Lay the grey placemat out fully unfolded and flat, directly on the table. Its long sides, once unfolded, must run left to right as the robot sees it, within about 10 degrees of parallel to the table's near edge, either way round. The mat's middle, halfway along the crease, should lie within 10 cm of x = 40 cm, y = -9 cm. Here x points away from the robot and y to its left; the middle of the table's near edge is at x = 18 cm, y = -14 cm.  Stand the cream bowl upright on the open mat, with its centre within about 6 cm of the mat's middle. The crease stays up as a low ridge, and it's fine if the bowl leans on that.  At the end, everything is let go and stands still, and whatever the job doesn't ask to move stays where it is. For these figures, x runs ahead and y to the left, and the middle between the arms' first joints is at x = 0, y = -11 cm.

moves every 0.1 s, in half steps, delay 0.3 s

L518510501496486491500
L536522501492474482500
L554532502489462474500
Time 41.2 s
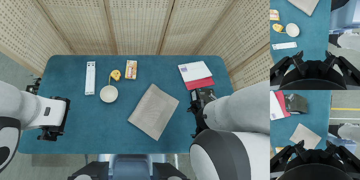C569 R559620262499600500500500400085e559535144 L434620263498600500499500400085e434535145

L561542503485456472500
L562550507482454469500
L565554508482454469500
L564554511482452469500
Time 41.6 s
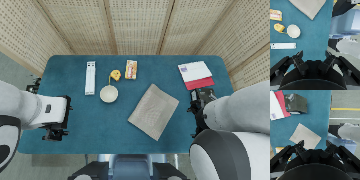C569 R559620262499600500500500400085e559535144 L438621263506600499510498401085e434534146

L564554511482452469500
L565552508483452468500
L565550508484452470500
L564550506484452470500
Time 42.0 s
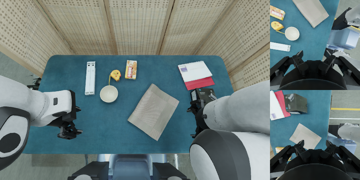C569 R559620262499600500500500400085e559535144 L447626264522597494531487406085e434532152

L566548505484454470500
L565548504483454468500
L563548504483452468500
L562550505482452469500
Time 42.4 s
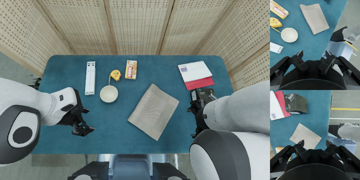C569 R559620262499600500500500400085e559535144 L456632265538592495549475417085e434530156

L562550505482452471500
L562550505482454471500
L561550503482454471500
L559550504481454471500
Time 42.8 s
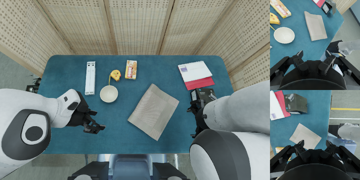C569 R559620262499600500500500400085e559535144 L466637266553585500562461432085e432529160

L558552502481454471500
L556552503481452473500
L556554503481454473500
L555554501481456473500
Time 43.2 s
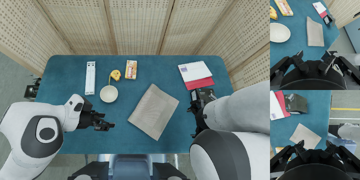C569 R559620262499600500500500400085e559535144 L475642267566575508568446450085e431528164

L554556502482458475500
L550556504482458475500
L548558505483458477500
L544560504483458477500
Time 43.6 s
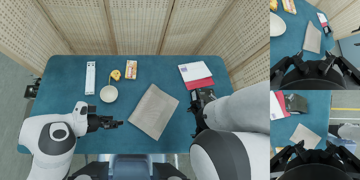C569 R559620262499600500500500400085e559535144 L483646268573566518568433469085e431527169

L540560502483458477500
L538566502483458477500
L540570502485460476500
L530558499488474483500
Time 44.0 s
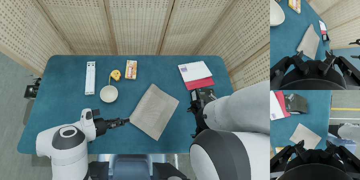C569 R559620262499600500500500400085e559535144 L492651269577554533560420493085e433527178

L522562501489476485500
L516558506491474484500
L513554509491474484500
L512548503493482490500
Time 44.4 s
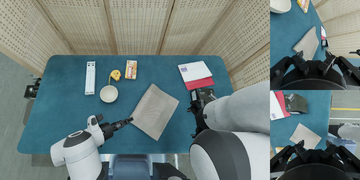C569 R559620262499600500500500400085e559535144 L496657270576548544551414508085e437527187

L509544500494486492500
L510538502496486491500
L511536504496486491500
L510536502497486493500
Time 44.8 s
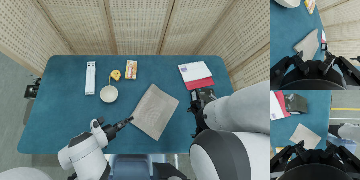C569 R559620262499600500500500400085e559535144 L498663271573544552541411518085e440528195

L509538500495486494500
L509538500495486494500
L508534499496490495500
L508528499498494496500
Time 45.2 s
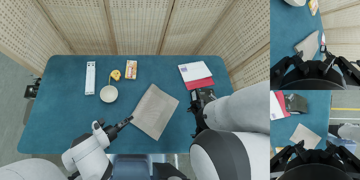C569 R559620262499600500500500400085e559535144 L498666271572542556535409523085e442529200

L506524499
L506518499
L505516502
L503514503
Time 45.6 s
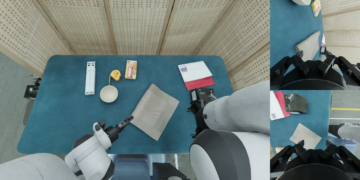C569 R559620262499600500500500400085e559535144 L498669271570541558531409526085e444530204

L503514503
L504514500
L504514500
L504510500
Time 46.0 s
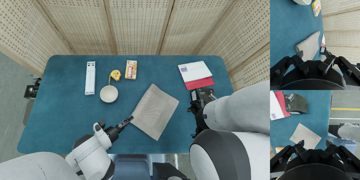C569 R559620262499600500500500400085e559535144 L498669271570540559531408526085e445531205

L503504501
hold
L501496502
L500494500
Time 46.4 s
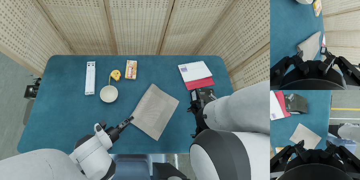C569 R559620262499600500500500400085e559535144 L499671271570541559531409526085e446532207

L499496498
L499496498
L499496498
L499496498
L499496498
L499502498
L499508498
L499512498
L501518497
L501524497
L500526496
L501530497
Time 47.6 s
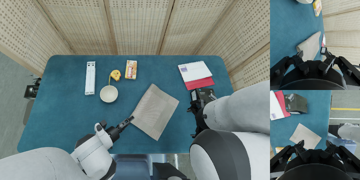C569 R559620262499600500500500400085e559535144 L499671272570540559531409526085e446532208

L501530497498498501500
L501528502
L503530501
L503530503
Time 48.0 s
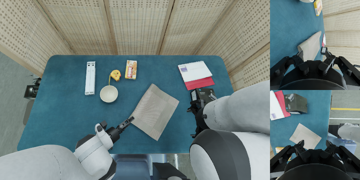C569 R559620262499600500500500400085e559535144 L499673271570540559531408526085e447533210

L503528503
L503528503
L502528505
L502528505
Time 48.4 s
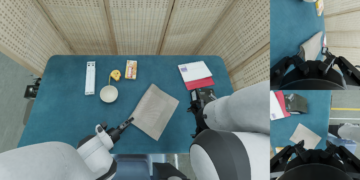C569 R559620262499600500500500400085e559535144 L499676270569541560531409526085e448534212

L501528506
L501528506
L498528505
L498528505
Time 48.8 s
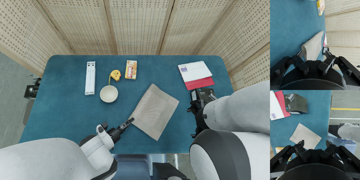C569 R559620262499600500500500400085e559535144 L500678270569541559531409526085e449536215

L496528506e498522538
L497528508e496522539
L500500500
hold
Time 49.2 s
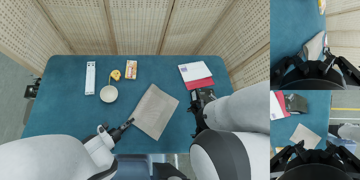C569 R559620262499600500500500400085e559535144 L500680270570541559531409526085e450537218

hold
L496502502
L491502504
L491502504
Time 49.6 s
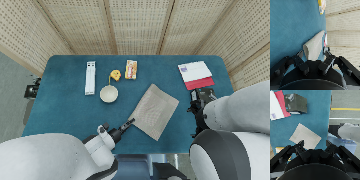C569 R559620262499600500500500400085e559535144 L501680270570540559531409526085e450537219

L493502503
L496502500
hold
hold
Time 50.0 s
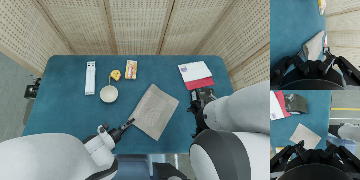C569 R559620262499600500500500400085e559535144 L500680270569540560531409526085e449537219

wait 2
L502490505500504500500
L502482514500506500500
L509482520500506500500
L514482527
L517484523
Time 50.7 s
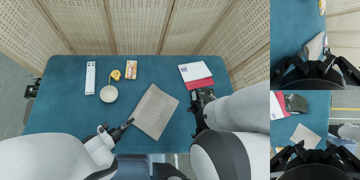C569 R559620262499600500500500400085e559535144 L500681270569541560531409527085e449537219

L516488515
L518490510
L518494510
L520494511
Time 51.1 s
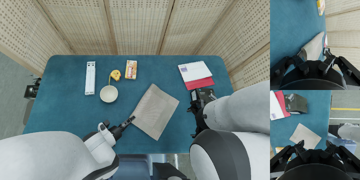C569 R559620262499600500500500400085e559535144 L501680273569541560532409526085e449537219

L521496512
L518498510
L514500507
L510502502
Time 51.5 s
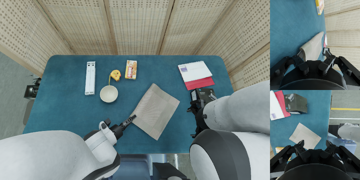C569 R559620262499600500500500400085e559535144 L503679275569541559533409525085e449537219

L509502500496502495500
L509504500496502495500
L509504500496502495500
L508504499
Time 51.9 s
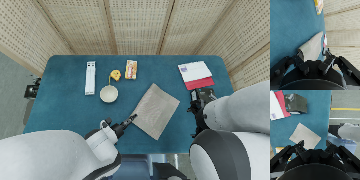C569 R559620262499600500500500400085e559535144 L504678276570541559533409524085e449537219

L508504499
L505504498
L502502499
hold
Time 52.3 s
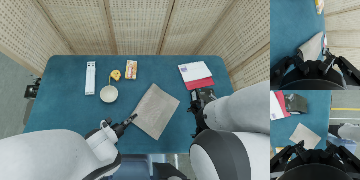C569 R559620262499600500500500400085e559535144 L504678276570540559532409525085e449537219

hold
hold
hold
hold
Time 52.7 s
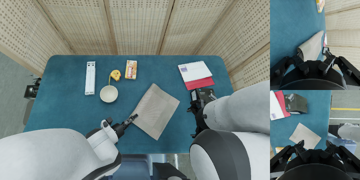C569 R559620262499600500500500400085e559535144 L505679276571541558532409526085e450538219

hold
hold
R500500500500500500480 L499498498500500500460
R500500500500500500480 L499498498500500500460
R500500500500500500480 L498498496500500500460
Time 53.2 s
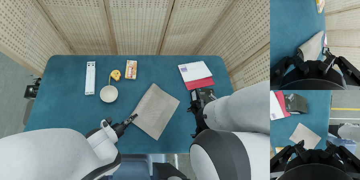C569 R559620262499600500500500400085e559535144 L504679276571541558532409526085e450538219

R500500500500500500495 L496498495500500500460
L495498494500500500460
L492498493500500500460
L491498491500500500472
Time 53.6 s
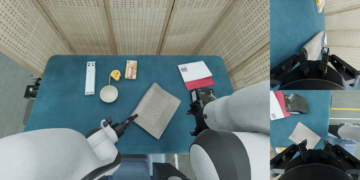C569 R559620262499600500500500400065e559535144 L505679276571541558531409526047e450538219

L491498489500498500488
L487504486499498503490
L484506483497498503490
L483506481497498503491
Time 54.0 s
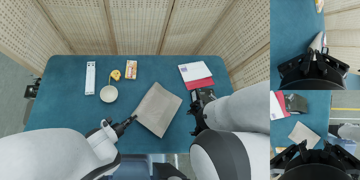C569 R559620262499600500500500400065e559535144 L505678276571539558530408525010e450538219

L480508480
L479508479
L478508479496500506491
L480508480496500506491
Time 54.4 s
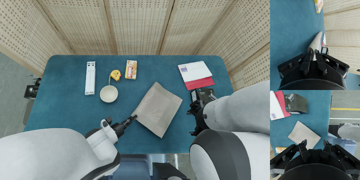C569 R559620262499600500500500400065e559535144 L505678276572538558530408524009e450538219

L480508480496500506491
L476488480490496492491
L469466481484494479491
L466446482480492465491
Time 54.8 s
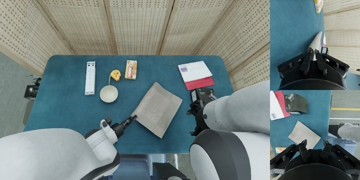C569 R559620262499600500500500400065e559535144 L504678276572538558530408524009e449538219

L463430486479490459491
L462424489480488456491
L465426490478488457492
L467432491480488456493
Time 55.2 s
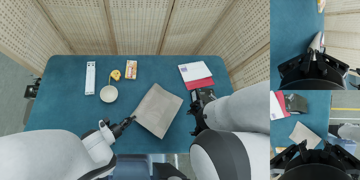C569 R559620262499600500500500400065e559535144 L503675275575534557518407531008e447537218

L469434494479488454494
L464438499479498459494
L460440503476508462494
L455452512474516468500
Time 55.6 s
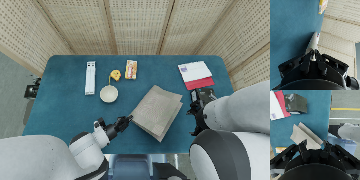C569 R559620262499600500500500400065e559535144 L499666274579523557495410543006e443534215

L453462521473520470500
L458468532472522473500
L465476540471524474496
L471484544470524476496
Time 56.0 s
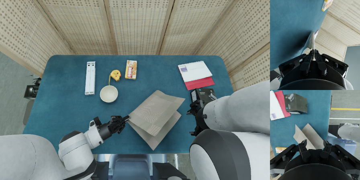C569 R559620262499600500500500400065e559535144 L495660272586515549482419556004e438534214

L477492546470526476496e467532559
L480498548468526477496e469538569
L482500552466526478496
R479494521504496509500 L486502552468524482496
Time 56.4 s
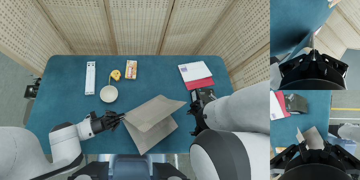C569 R559620262499600500500500400065e559535144 L489655275593511535481433572004e434535216

R454488540511492519500 L494502551470522483496
R442484552513490525500 L498500545476520485496
R429486562514488531500 L500498544476518487496
R426488569513486534500 L497496543475520487496
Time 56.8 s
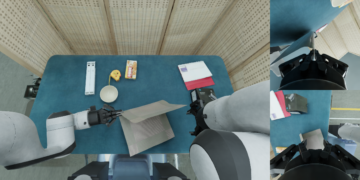C569 R558619263498600502501502400065e559535144 L486655279598508520486449585004e431538223

R433494565511488530500 L497494541477518488496
R430512564508488527500 L497492537487512491496
R428528563507490525500 L496494530497504493496
R443530550505492520500 L497492523501502493496
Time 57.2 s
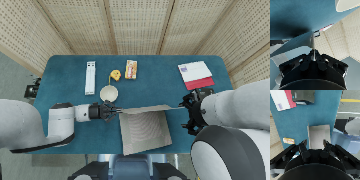C569 R549616270484598510505511401065e562534145 L486656283599506509494464593004e430542229

R452546539501494513500 L498490516504500494496
R460554529501496506500 L498488516504500494496
R462556524 L497486517504500494496
R470546516 L498488516505500496496
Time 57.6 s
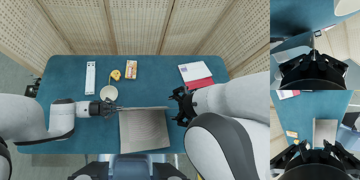C569 R540618277473595514508517402065e565532152 L486657285600505505497469595004e429545232

R474546510 L499494512
R476540506 L502498505
R478540505
R478538505 L504502498
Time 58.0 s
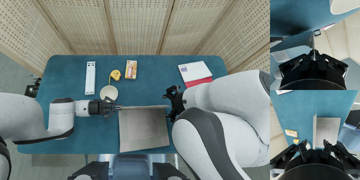C569 R535624280472595514509517402065e565530158 L485655286600503505496468595004e429545232

R480536505
R480534505
R482532504
R482532504
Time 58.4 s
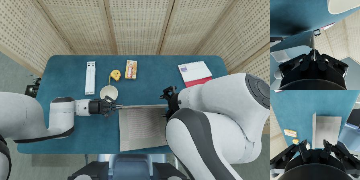C569 R533627281472595514509517402065e565529160 L485655287600503505496468595004e428545233

R485528505
R486524504
R488520503
R490516502
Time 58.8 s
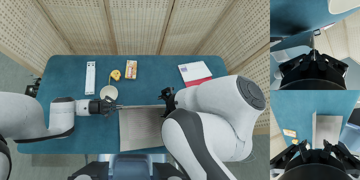C569 R532630281472595514509517402065e564529162 L485655287600503505496468595004e428545233

R490514502
R494514501
R496510502
R498506501
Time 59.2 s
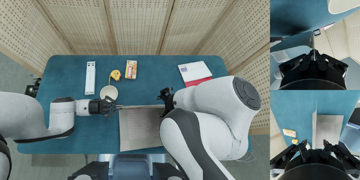C569 R531631281472595514509517402065e564528163 L485655287600503505496467594004e428545233

hold
hold
hold
hold
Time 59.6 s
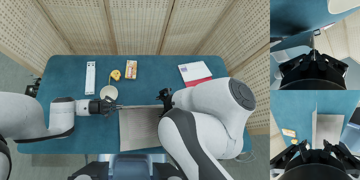C569 R530633281471595513509517402065e564528164 L485655287600503505496467594004e428545233

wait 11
R500498500500500500460
R500498500500500500460
R499498498498500501460
R499498498498500501460
R499500498498500501466
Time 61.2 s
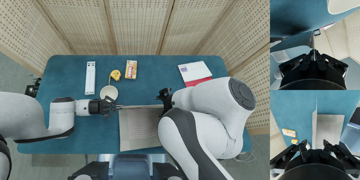C569 R530633282471595514509517402057e564528165 L485655287600503505496467594004e428545233

R501500497498500501475
R501500497498500501486
hold
hold
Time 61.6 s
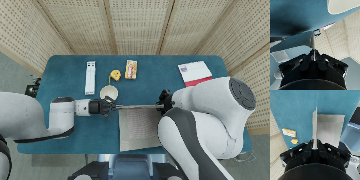C569 R530632282471595514509517402014e564528165 L485655287600503505496467594004e428545233

hold
hold
hold
hold
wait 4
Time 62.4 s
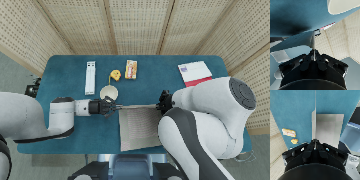C569 R530633281471595513509517402003e564528165 L485655287600503505496467594004e428545233

hold
L500498500500500500540
L500498500500500500540
L500500500500500500540
L498500501500498500540
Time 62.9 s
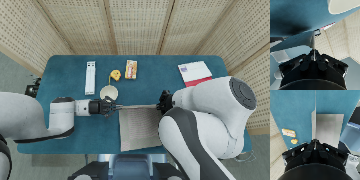C569 R531633281470595513509516402003e564528165 L485655287600503505496467594004e428545233

L496500502500498500527
L496500502500498500515
L497498503
hold
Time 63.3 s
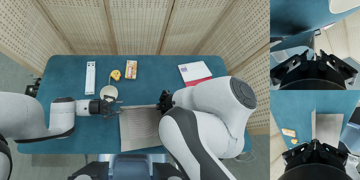C569 R530632281470595513509516402003e564528165 L486655286600503504497467594050e429545233

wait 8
L470500501
L440498498
L437498497
L434486499500506509500
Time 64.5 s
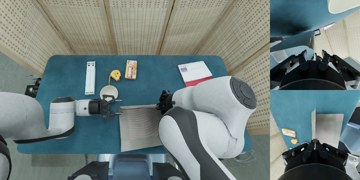C569 R530632281470595513509516402003e564528165 L485655287600503505496467594058e428545233

L435476501499512518500
L444464512499518531500
L448456526498520545500
L458456539498520554500
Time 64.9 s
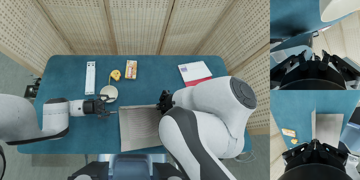C569 R530632281470595513509516402003e564528165 L477655288599505509493467594058e426544231

L469462547499522555500
L484478551499522557500
L492498554498522558500
L498516554498522558500
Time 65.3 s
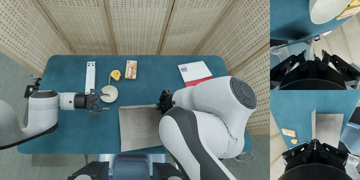C569 R530632281470595513509516402003e564528165 L468650293597524504504467594058e427538222

L501528550495520557500
L504534553495520557500
L505536555495520557500
L507538560498520558500
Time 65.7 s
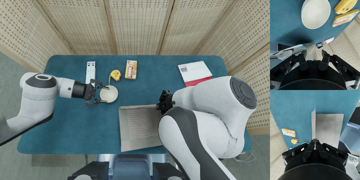C569 R530632281470595513509516402003e564528165 L467647301586550498519470593058e431534215

L511542568498520558500
L511550574498520558500
L513558578496518559500
L512564580496518559500
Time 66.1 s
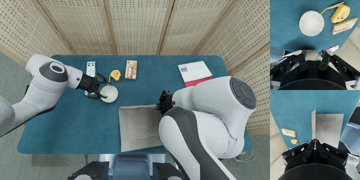C569 R530632281470595513509516402003e564528165 L467650307569572493533478592058e435534216

L512566580496518559500
L507566574496518559500
L503564569496518559500
L496568559498516558500
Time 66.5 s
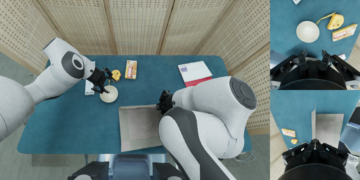C569 R531633281470595513509516402003e564528165 L470654315546588488543489589058e440537220

L493570552500514553500
L490568542499512547500
L489554534500510533500
L484546527500508529500
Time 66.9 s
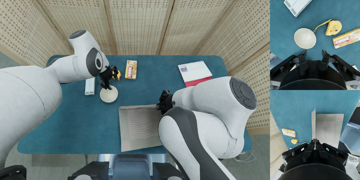C569 R531633281470595513509516402003e564528165 L471660322521596485551502586058e446542227

L482540523500508529500
L480538520500508529500
L486536517501508526500
L489536518501508526500
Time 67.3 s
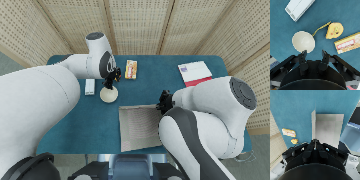C569 R531633281470595513509516402003e564528165 L472666324508598484553510584058e451545230

L489538518501508526500
L487538519501508526500
L489532520501506522500
L490526522501506517500
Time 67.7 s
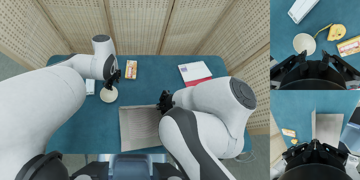C569 R531633281470595513509516402003e564528165 L471669323500599484553514584058e453547231

L488520523502504514500
L488516523502504514500
L488516523501504513500
L490516522501506513500
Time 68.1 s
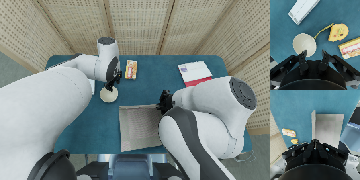C569 R531633281470595513509516402003e564528165 L471671323496598483553517583058e455548232

L495516518500504511500
L497514512500502509500
L499508507
hold
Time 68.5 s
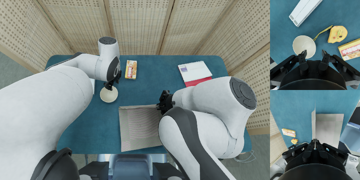C569 R531633281470595513509516402003e564528165 L469672324492598484554517583058e455549233

L497496497
L495492494
L497492493
L499494494
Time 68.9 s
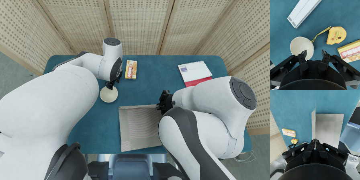C569 R531633281470595513509516402003e564528165 L470674326489598485554519582058e457551235

L501494493
L502494495
L502494495
L502494495
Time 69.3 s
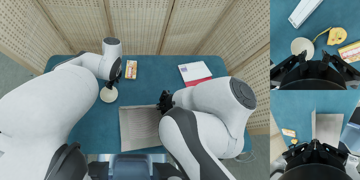C569 R531633281470595513509516402003e564528165 L469674326488598484553520582058e457551235

L502496495
L502498495
L502500495
L499502494
L499502494
L500502496
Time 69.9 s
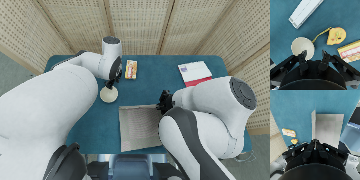C569 R531633281470595513509516402003e564528165 L469673326489598484553519582058e457551234

hold
hold
hold
hold
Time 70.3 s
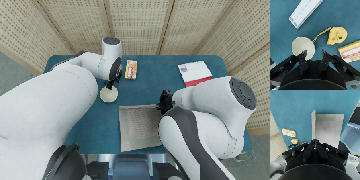C569 R531633281470595513509516402003e564528165 L469673325489598484553520582058e457551234

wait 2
L496516500501502497476
L495528498501502497476
L494538496501502497477
L495532498501502497493
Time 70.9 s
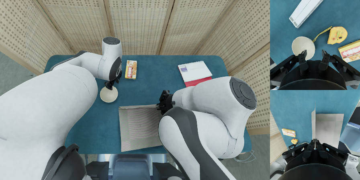C569 R531633281470595513509516402003e564528165 L469673325489598484554520582058e457550234

L496532502
L498530505
L499530507
L497534508
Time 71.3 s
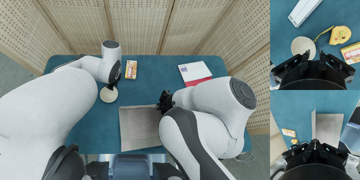C569 R531633281470595513509516402003e564528165 L468676324489598484553519582034e457550234

L498536510
L498538510
L499532512
L500526511
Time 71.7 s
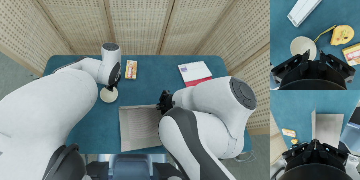C569 R531633281470595513509516402003e564528165 L468678323489598485553519582034e457551234

L501520513
L503518512
L503516512
L503516512
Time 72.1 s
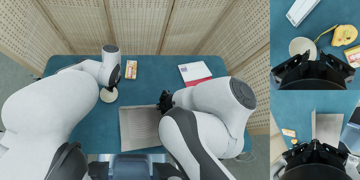C569 R531633281470595513509516402003e564528165 L467681323489598485554519582034e457551235

L503516512
L504512509
L507508510
L506502508
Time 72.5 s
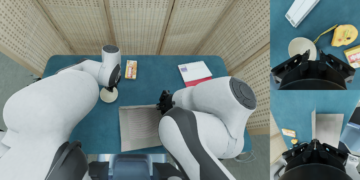C569 R531633281471595513509516402003e564528165 L467681323488598485554519582034e457552235

L505498506
L503496503
hold
L499498498
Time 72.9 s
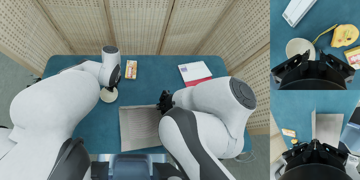C569 R531633281471595513509516402003e564528165 L467683324490598485555518582034e457553237

L498498496
L498498495
L498498495
L498498496
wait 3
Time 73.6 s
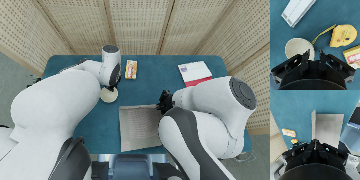C569 R531633281471595513509516402003e564528165 L468683324490598485555518582034e458553237

hold
L500498500500500500466
L500498500500500500466
L500498500500500500467
L500498500500500500483
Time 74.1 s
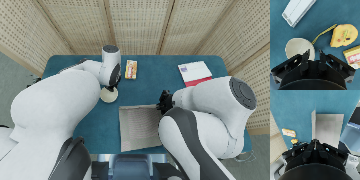C569 R531633281471595513509516402003e564528165 L468683324490598484554519582033e458553237

L500500500500500500493
L499502498500500500494
L499502498500500500494
hold
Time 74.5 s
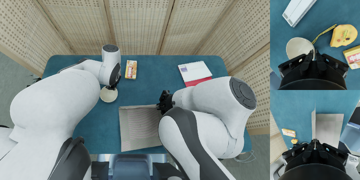C569 R531633281471595513509516402003e564528165 L468683324490598484554519582006e457553237

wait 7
L497474497
L492446497
L489418496
L489394494
R489500505492514497497 L489382490
R480498509482528495497 L488378488
R473498514475538494497 L491410489
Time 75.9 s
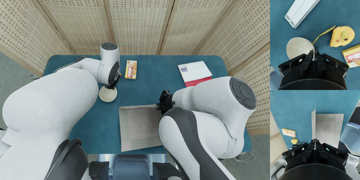C569 R531633281471595513509516402003e564528165 L467678325490598484554519582006e456551235

R471500519470540492497 L492442488
R476506524466542493497 L492472488501502506494
R483512530464544494497 L492490488501504506494
R488516532462544499497 L492494488499504507494
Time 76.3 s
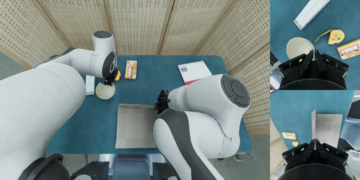C569 R527631281474596512496511401003e563528166 L466664325493598484554517582006e453546230

R492518532463544501497 L491492491501502506494
R496520530462544504497 L493488494501502506494
R497520528462546504497 L492488497501502506494
R495520524464546507497 L494488496
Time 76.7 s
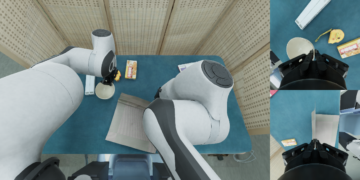C569 R524632283478597503473497404003e559527172 L466663324493598484554518582006e453545229

R494520520464546512497 L497492497
R494522516466546517497 L498496496
R497524512467546519497
R500526509469546523497
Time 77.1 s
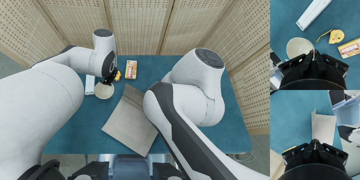C569 R524634286477597494451483415003e558527181 L465662324490598484556519581006e453545228

R502526505469548523497
R504528500470548527497
R507528497473548528497
R508532490474548529497
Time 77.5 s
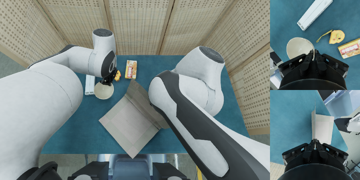C569 R525638286470594487434469431003e557527187 L465661323490598484555519581006e453544228

R511536482474548529497
R512538473476548530497
R511540466479548531497
R510538465483546532497
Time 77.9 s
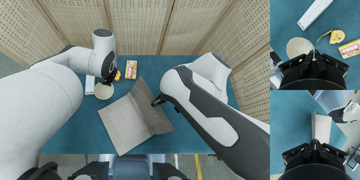C569 R527642286457589485424455453003e558527191 L465661323490598484555519582006e453544228

R509536467488544527497
R508530474493538523497
R504516485497526517497
R503510488500520515497
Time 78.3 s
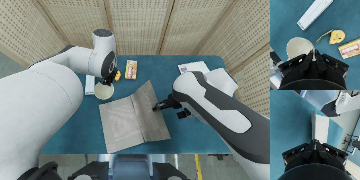C569 R529648281443581487422442477003e559527192 L465661323490598484555519582006e453544228

R501504493502518514497
R503504492503518516497
R504506489503518516497
R508506488502518514497
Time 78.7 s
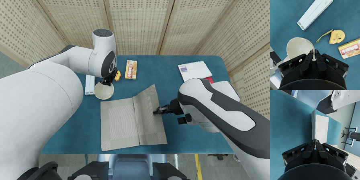C569 R530652277437577491423437490003e560527192 L465661323490598484555519582006e453544228

R508506488504518514497
R508504490503516512497
R508502494504512509497
R507500497505510506497
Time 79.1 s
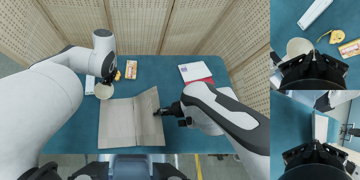C569 R530654276433574494426433497003e560527192 L465661323490598484555519582006e453544228

R504498500507508506497
R503496501507506506497
R503496501507506506497
R503496501507506506497
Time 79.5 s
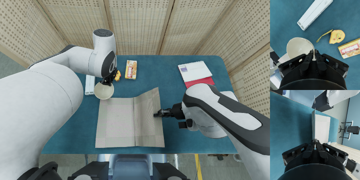C569 R531655275431573496427431500003e561527191 L465661323490598484555519581006e453544228

R504496500506504504497
R504496500503502503497
R501496502
R499494503
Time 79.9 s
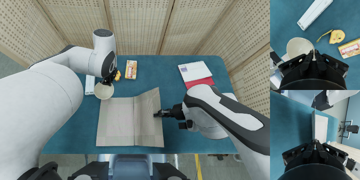C569 R531655275430572498428430500003e561527191 L465661323490598484555519581006e453544228

R496496502
R496496502
R496498502
R496498500
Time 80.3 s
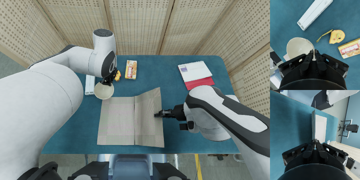C569 R531655275430571500429430500003e561527190 L465661323490598484555519581006e453544228

R496498500
R496498500
R496498500
R496498500
R496498500
R496498500
R496498502
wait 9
R500502500500500500540
R500502500500502500540
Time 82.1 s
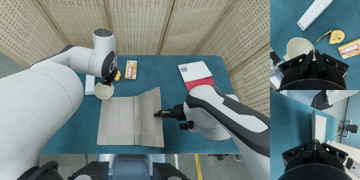C569 R531654275430571499429430500003e561527190 L465662323490598484555519582006e453544228

R500502500500500500540
R502502499500500500540
R502502499500500500540
R502502499500500500540
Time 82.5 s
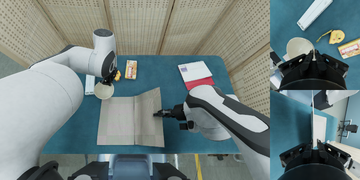C569 R531654275429571500429429500021e561527190 L465662323490598484555519581006e453544228

R502502499500500500533
R502502499500500500520
R502502499500500500507
hold
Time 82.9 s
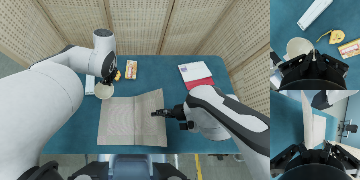C569 R531654275429571500429429500071e561527190 L465662323490598484555519582006e453544228

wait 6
R520526495500500496500
R539550494499500494500
R536550493499500494500
R543568494499500494500
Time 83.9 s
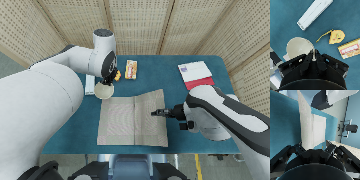C569 R531654275429571500429429500085e561527190 L465662323490598484555519582006e453544228

R547582497499500494500
R537566499
R534576502
R532584508
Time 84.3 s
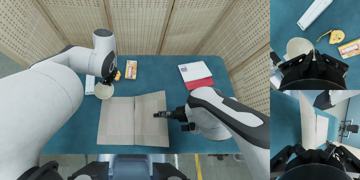C569 R535660274430572500428430499085e562528194 L465662323490598484555519582006e453544228

R525566513
R522560514 L521502478502504499494
R518554516 L542504457502510499494
R516550517 L556506435500514500494
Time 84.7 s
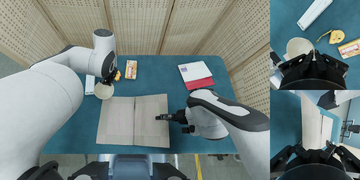C569 R539669272431572500428431499085e562530202 L465662323490598484555519582006e453544228

R516548515 L566504418500518500494
R513548514 L567500406500518500494
R513546514 L565496405502518499494
R510536513 L559494403503518501494
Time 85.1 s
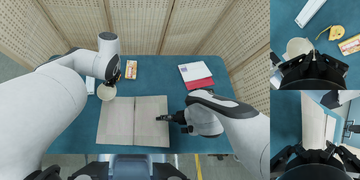C569 R541676272431572499428431500085e563532210 L471663320489598484559519579006e454544227

R510526513 L558496404503518501494
R508516514 L556496405500518500494
R515506513 L557498407500518500494
R522500514 L555498407500518500494
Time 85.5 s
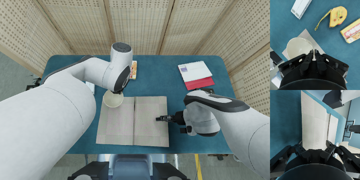C569 R542681272431572499428431500085e563534215 L482665310488598486566519573006e456541222

R526496510 L554500410502516499494
R529488507 L552506411502518499494
R531482501 L550512412502520499494
R528478498 L540512423503518501494
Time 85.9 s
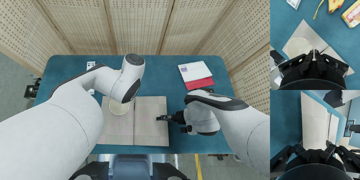C569 R543682273431573500427431500085e563535216 L492666298486598487572519566006e457538217

R533452496 L527528438501510502494
R537426494 L514542454
R534418493 L503542468
R537404494 L495546480
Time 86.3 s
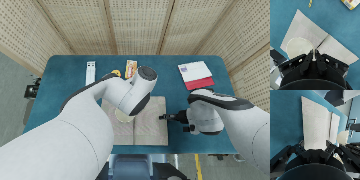C569 R547681275432573502427432500085e564535215 L501668288485598488578519559006e458537213

R537400490 L494546487
R537406485 L495544489
R528426485 L496536491
R526438484 L498528490
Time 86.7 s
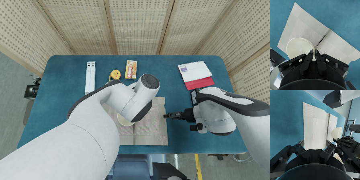C569 R552674276432573501427432499085e565532210 L503672284485598489579519558006e460538213

R520448482493500499500 L498522490
R520454482492498497500 L498518490
R519456483492498497500 L498516490
R519460485495498498500 L498514490
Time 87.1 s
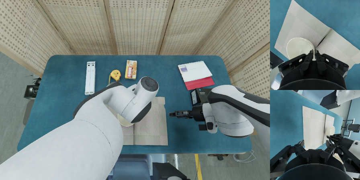C569 R557663276431573503427431498085e566529200 L503678284484598489579519558006e462540215

R518462486495500498500 L498514490
R517466484493500499500 L498514490
R515466484492498497500 L498514490
R515466484492498497500 L498514490
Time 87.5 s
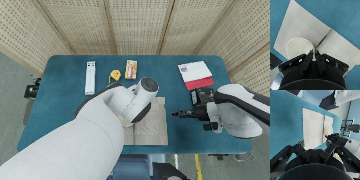C569 R559658276431573502427431498085e566529197 L503679284484598489579519558006e462540216

R513470485494498496500 L498514490
R510474484495500498500 L500512489
R508480483495500498500 L500510489
R507484481493498499500 L500510489
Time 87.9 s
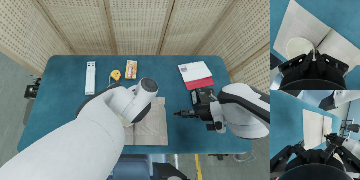C569 R560656276431572502428431499085e566528195 L503680284484598489579519558006e463540216

R505486482492498497500 L498508490
R505486482492498497500 L498508490
R505486487 L499506492
R503488492 L498502496
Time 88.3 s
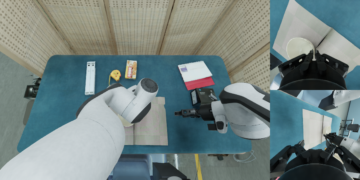C569 R561655276431572502428431499085e566528194 L503680284484598489579519558006e463541216

R500492496
hold
R499504498
R499506498
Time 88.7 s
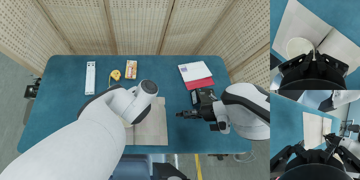C569 R562653274432573500427432500085e566528193 L503681283484598489579520558006e463541216

R499506498
R497506499
R497506499
R497506499
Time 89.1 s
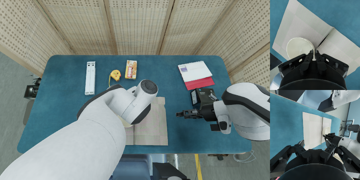C569 R562652274432573500427432500085e566528192 L502681283484598489579520558006e463541216

R498506501
R498504501
R499504503
R501504502
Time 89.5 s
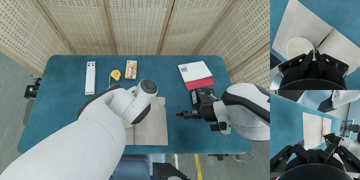C569 R562652274432573499427432500085e566528192 L502681283484598489579519559006e463541216

R501504502
R501504502
R501504502
R501504502
R501504502
R502504504
R502502504 L500500500500502500539
R502502504 L500500500500502500539
R502500504 L500500500500500500539
R502500504 L500500500500500500525
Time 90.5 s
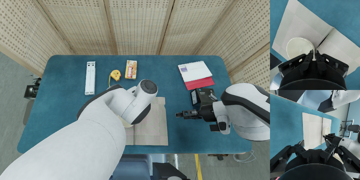C569 R561653273432573499427432501085e566528192 L503681283484598489579519558006e463541216

L500500500500500500512
hold
hold
hold
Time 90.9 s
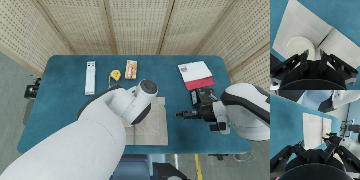C569 R561653274432573499427432501085e566528192 L503681283484598489579519558045e463540216

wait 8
L503472503
L510444507
L501416508
L494396507
L469382505
L447376504
L429374503
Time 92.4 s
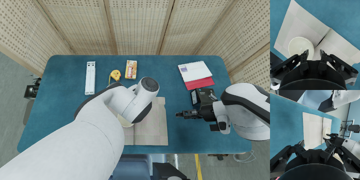C569 R562653274432573499427432500085e566528192 L504676284485598489579518558045e461539214

L418376504
L432412500
L446450498502502505500
L463482495502502505500
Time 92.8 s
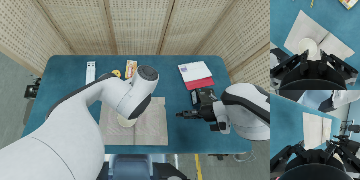C569 R562653274432573499427432500085e566528192 L500658286487598488579518559045e454534207

L471502493501502508500
L473506494500504509500
L475504498501504508500
L480500500501502508500
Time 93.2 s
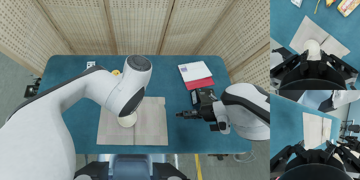C569 R562653274432573499427432500085e566528192 L496649286489599488579516559045e448531202

L487498501
L492496501
L497494499
L499494498
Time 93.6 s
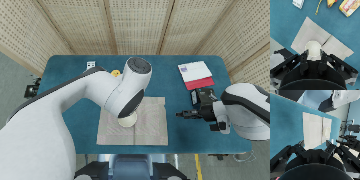C569 R562653274432573499427432500085e566528192 L493650285485598489580518557045e448531202

L504494498
L504496498
L502496499
L500498500
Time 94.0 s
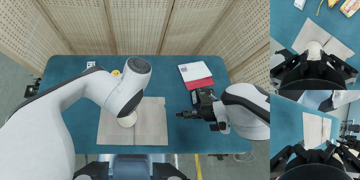C569 R562653274432573499427432500085e566528192 L492650286484598489579519558045e448531202

hold
hold
hold
hold
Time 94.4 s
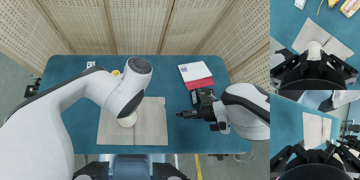C569 R562653274432573499427432500085e566528192 L493650285484598489579519558045e448530202

hold
hold
hold
hold
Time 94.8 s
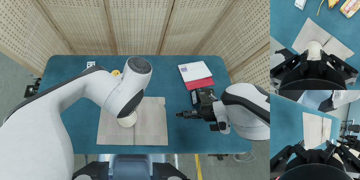C569 R562653274432573499427432500085e566528192 L492650285484598489579519558045e448530202

hold
hold
hold
hold
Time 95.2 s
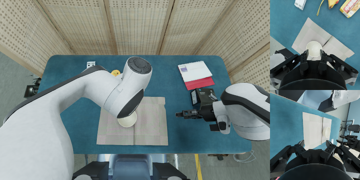C569 R562653274432573499427432500085e566528192 L493650285484598489579519558045e448530202

hold
hold
hold
hold
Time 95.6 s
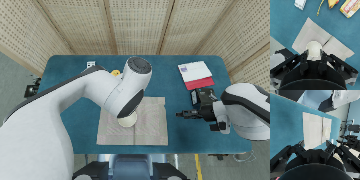C569 R562653274432573499427432500085e566528192 L493650285484598489579519558045e448530202

done
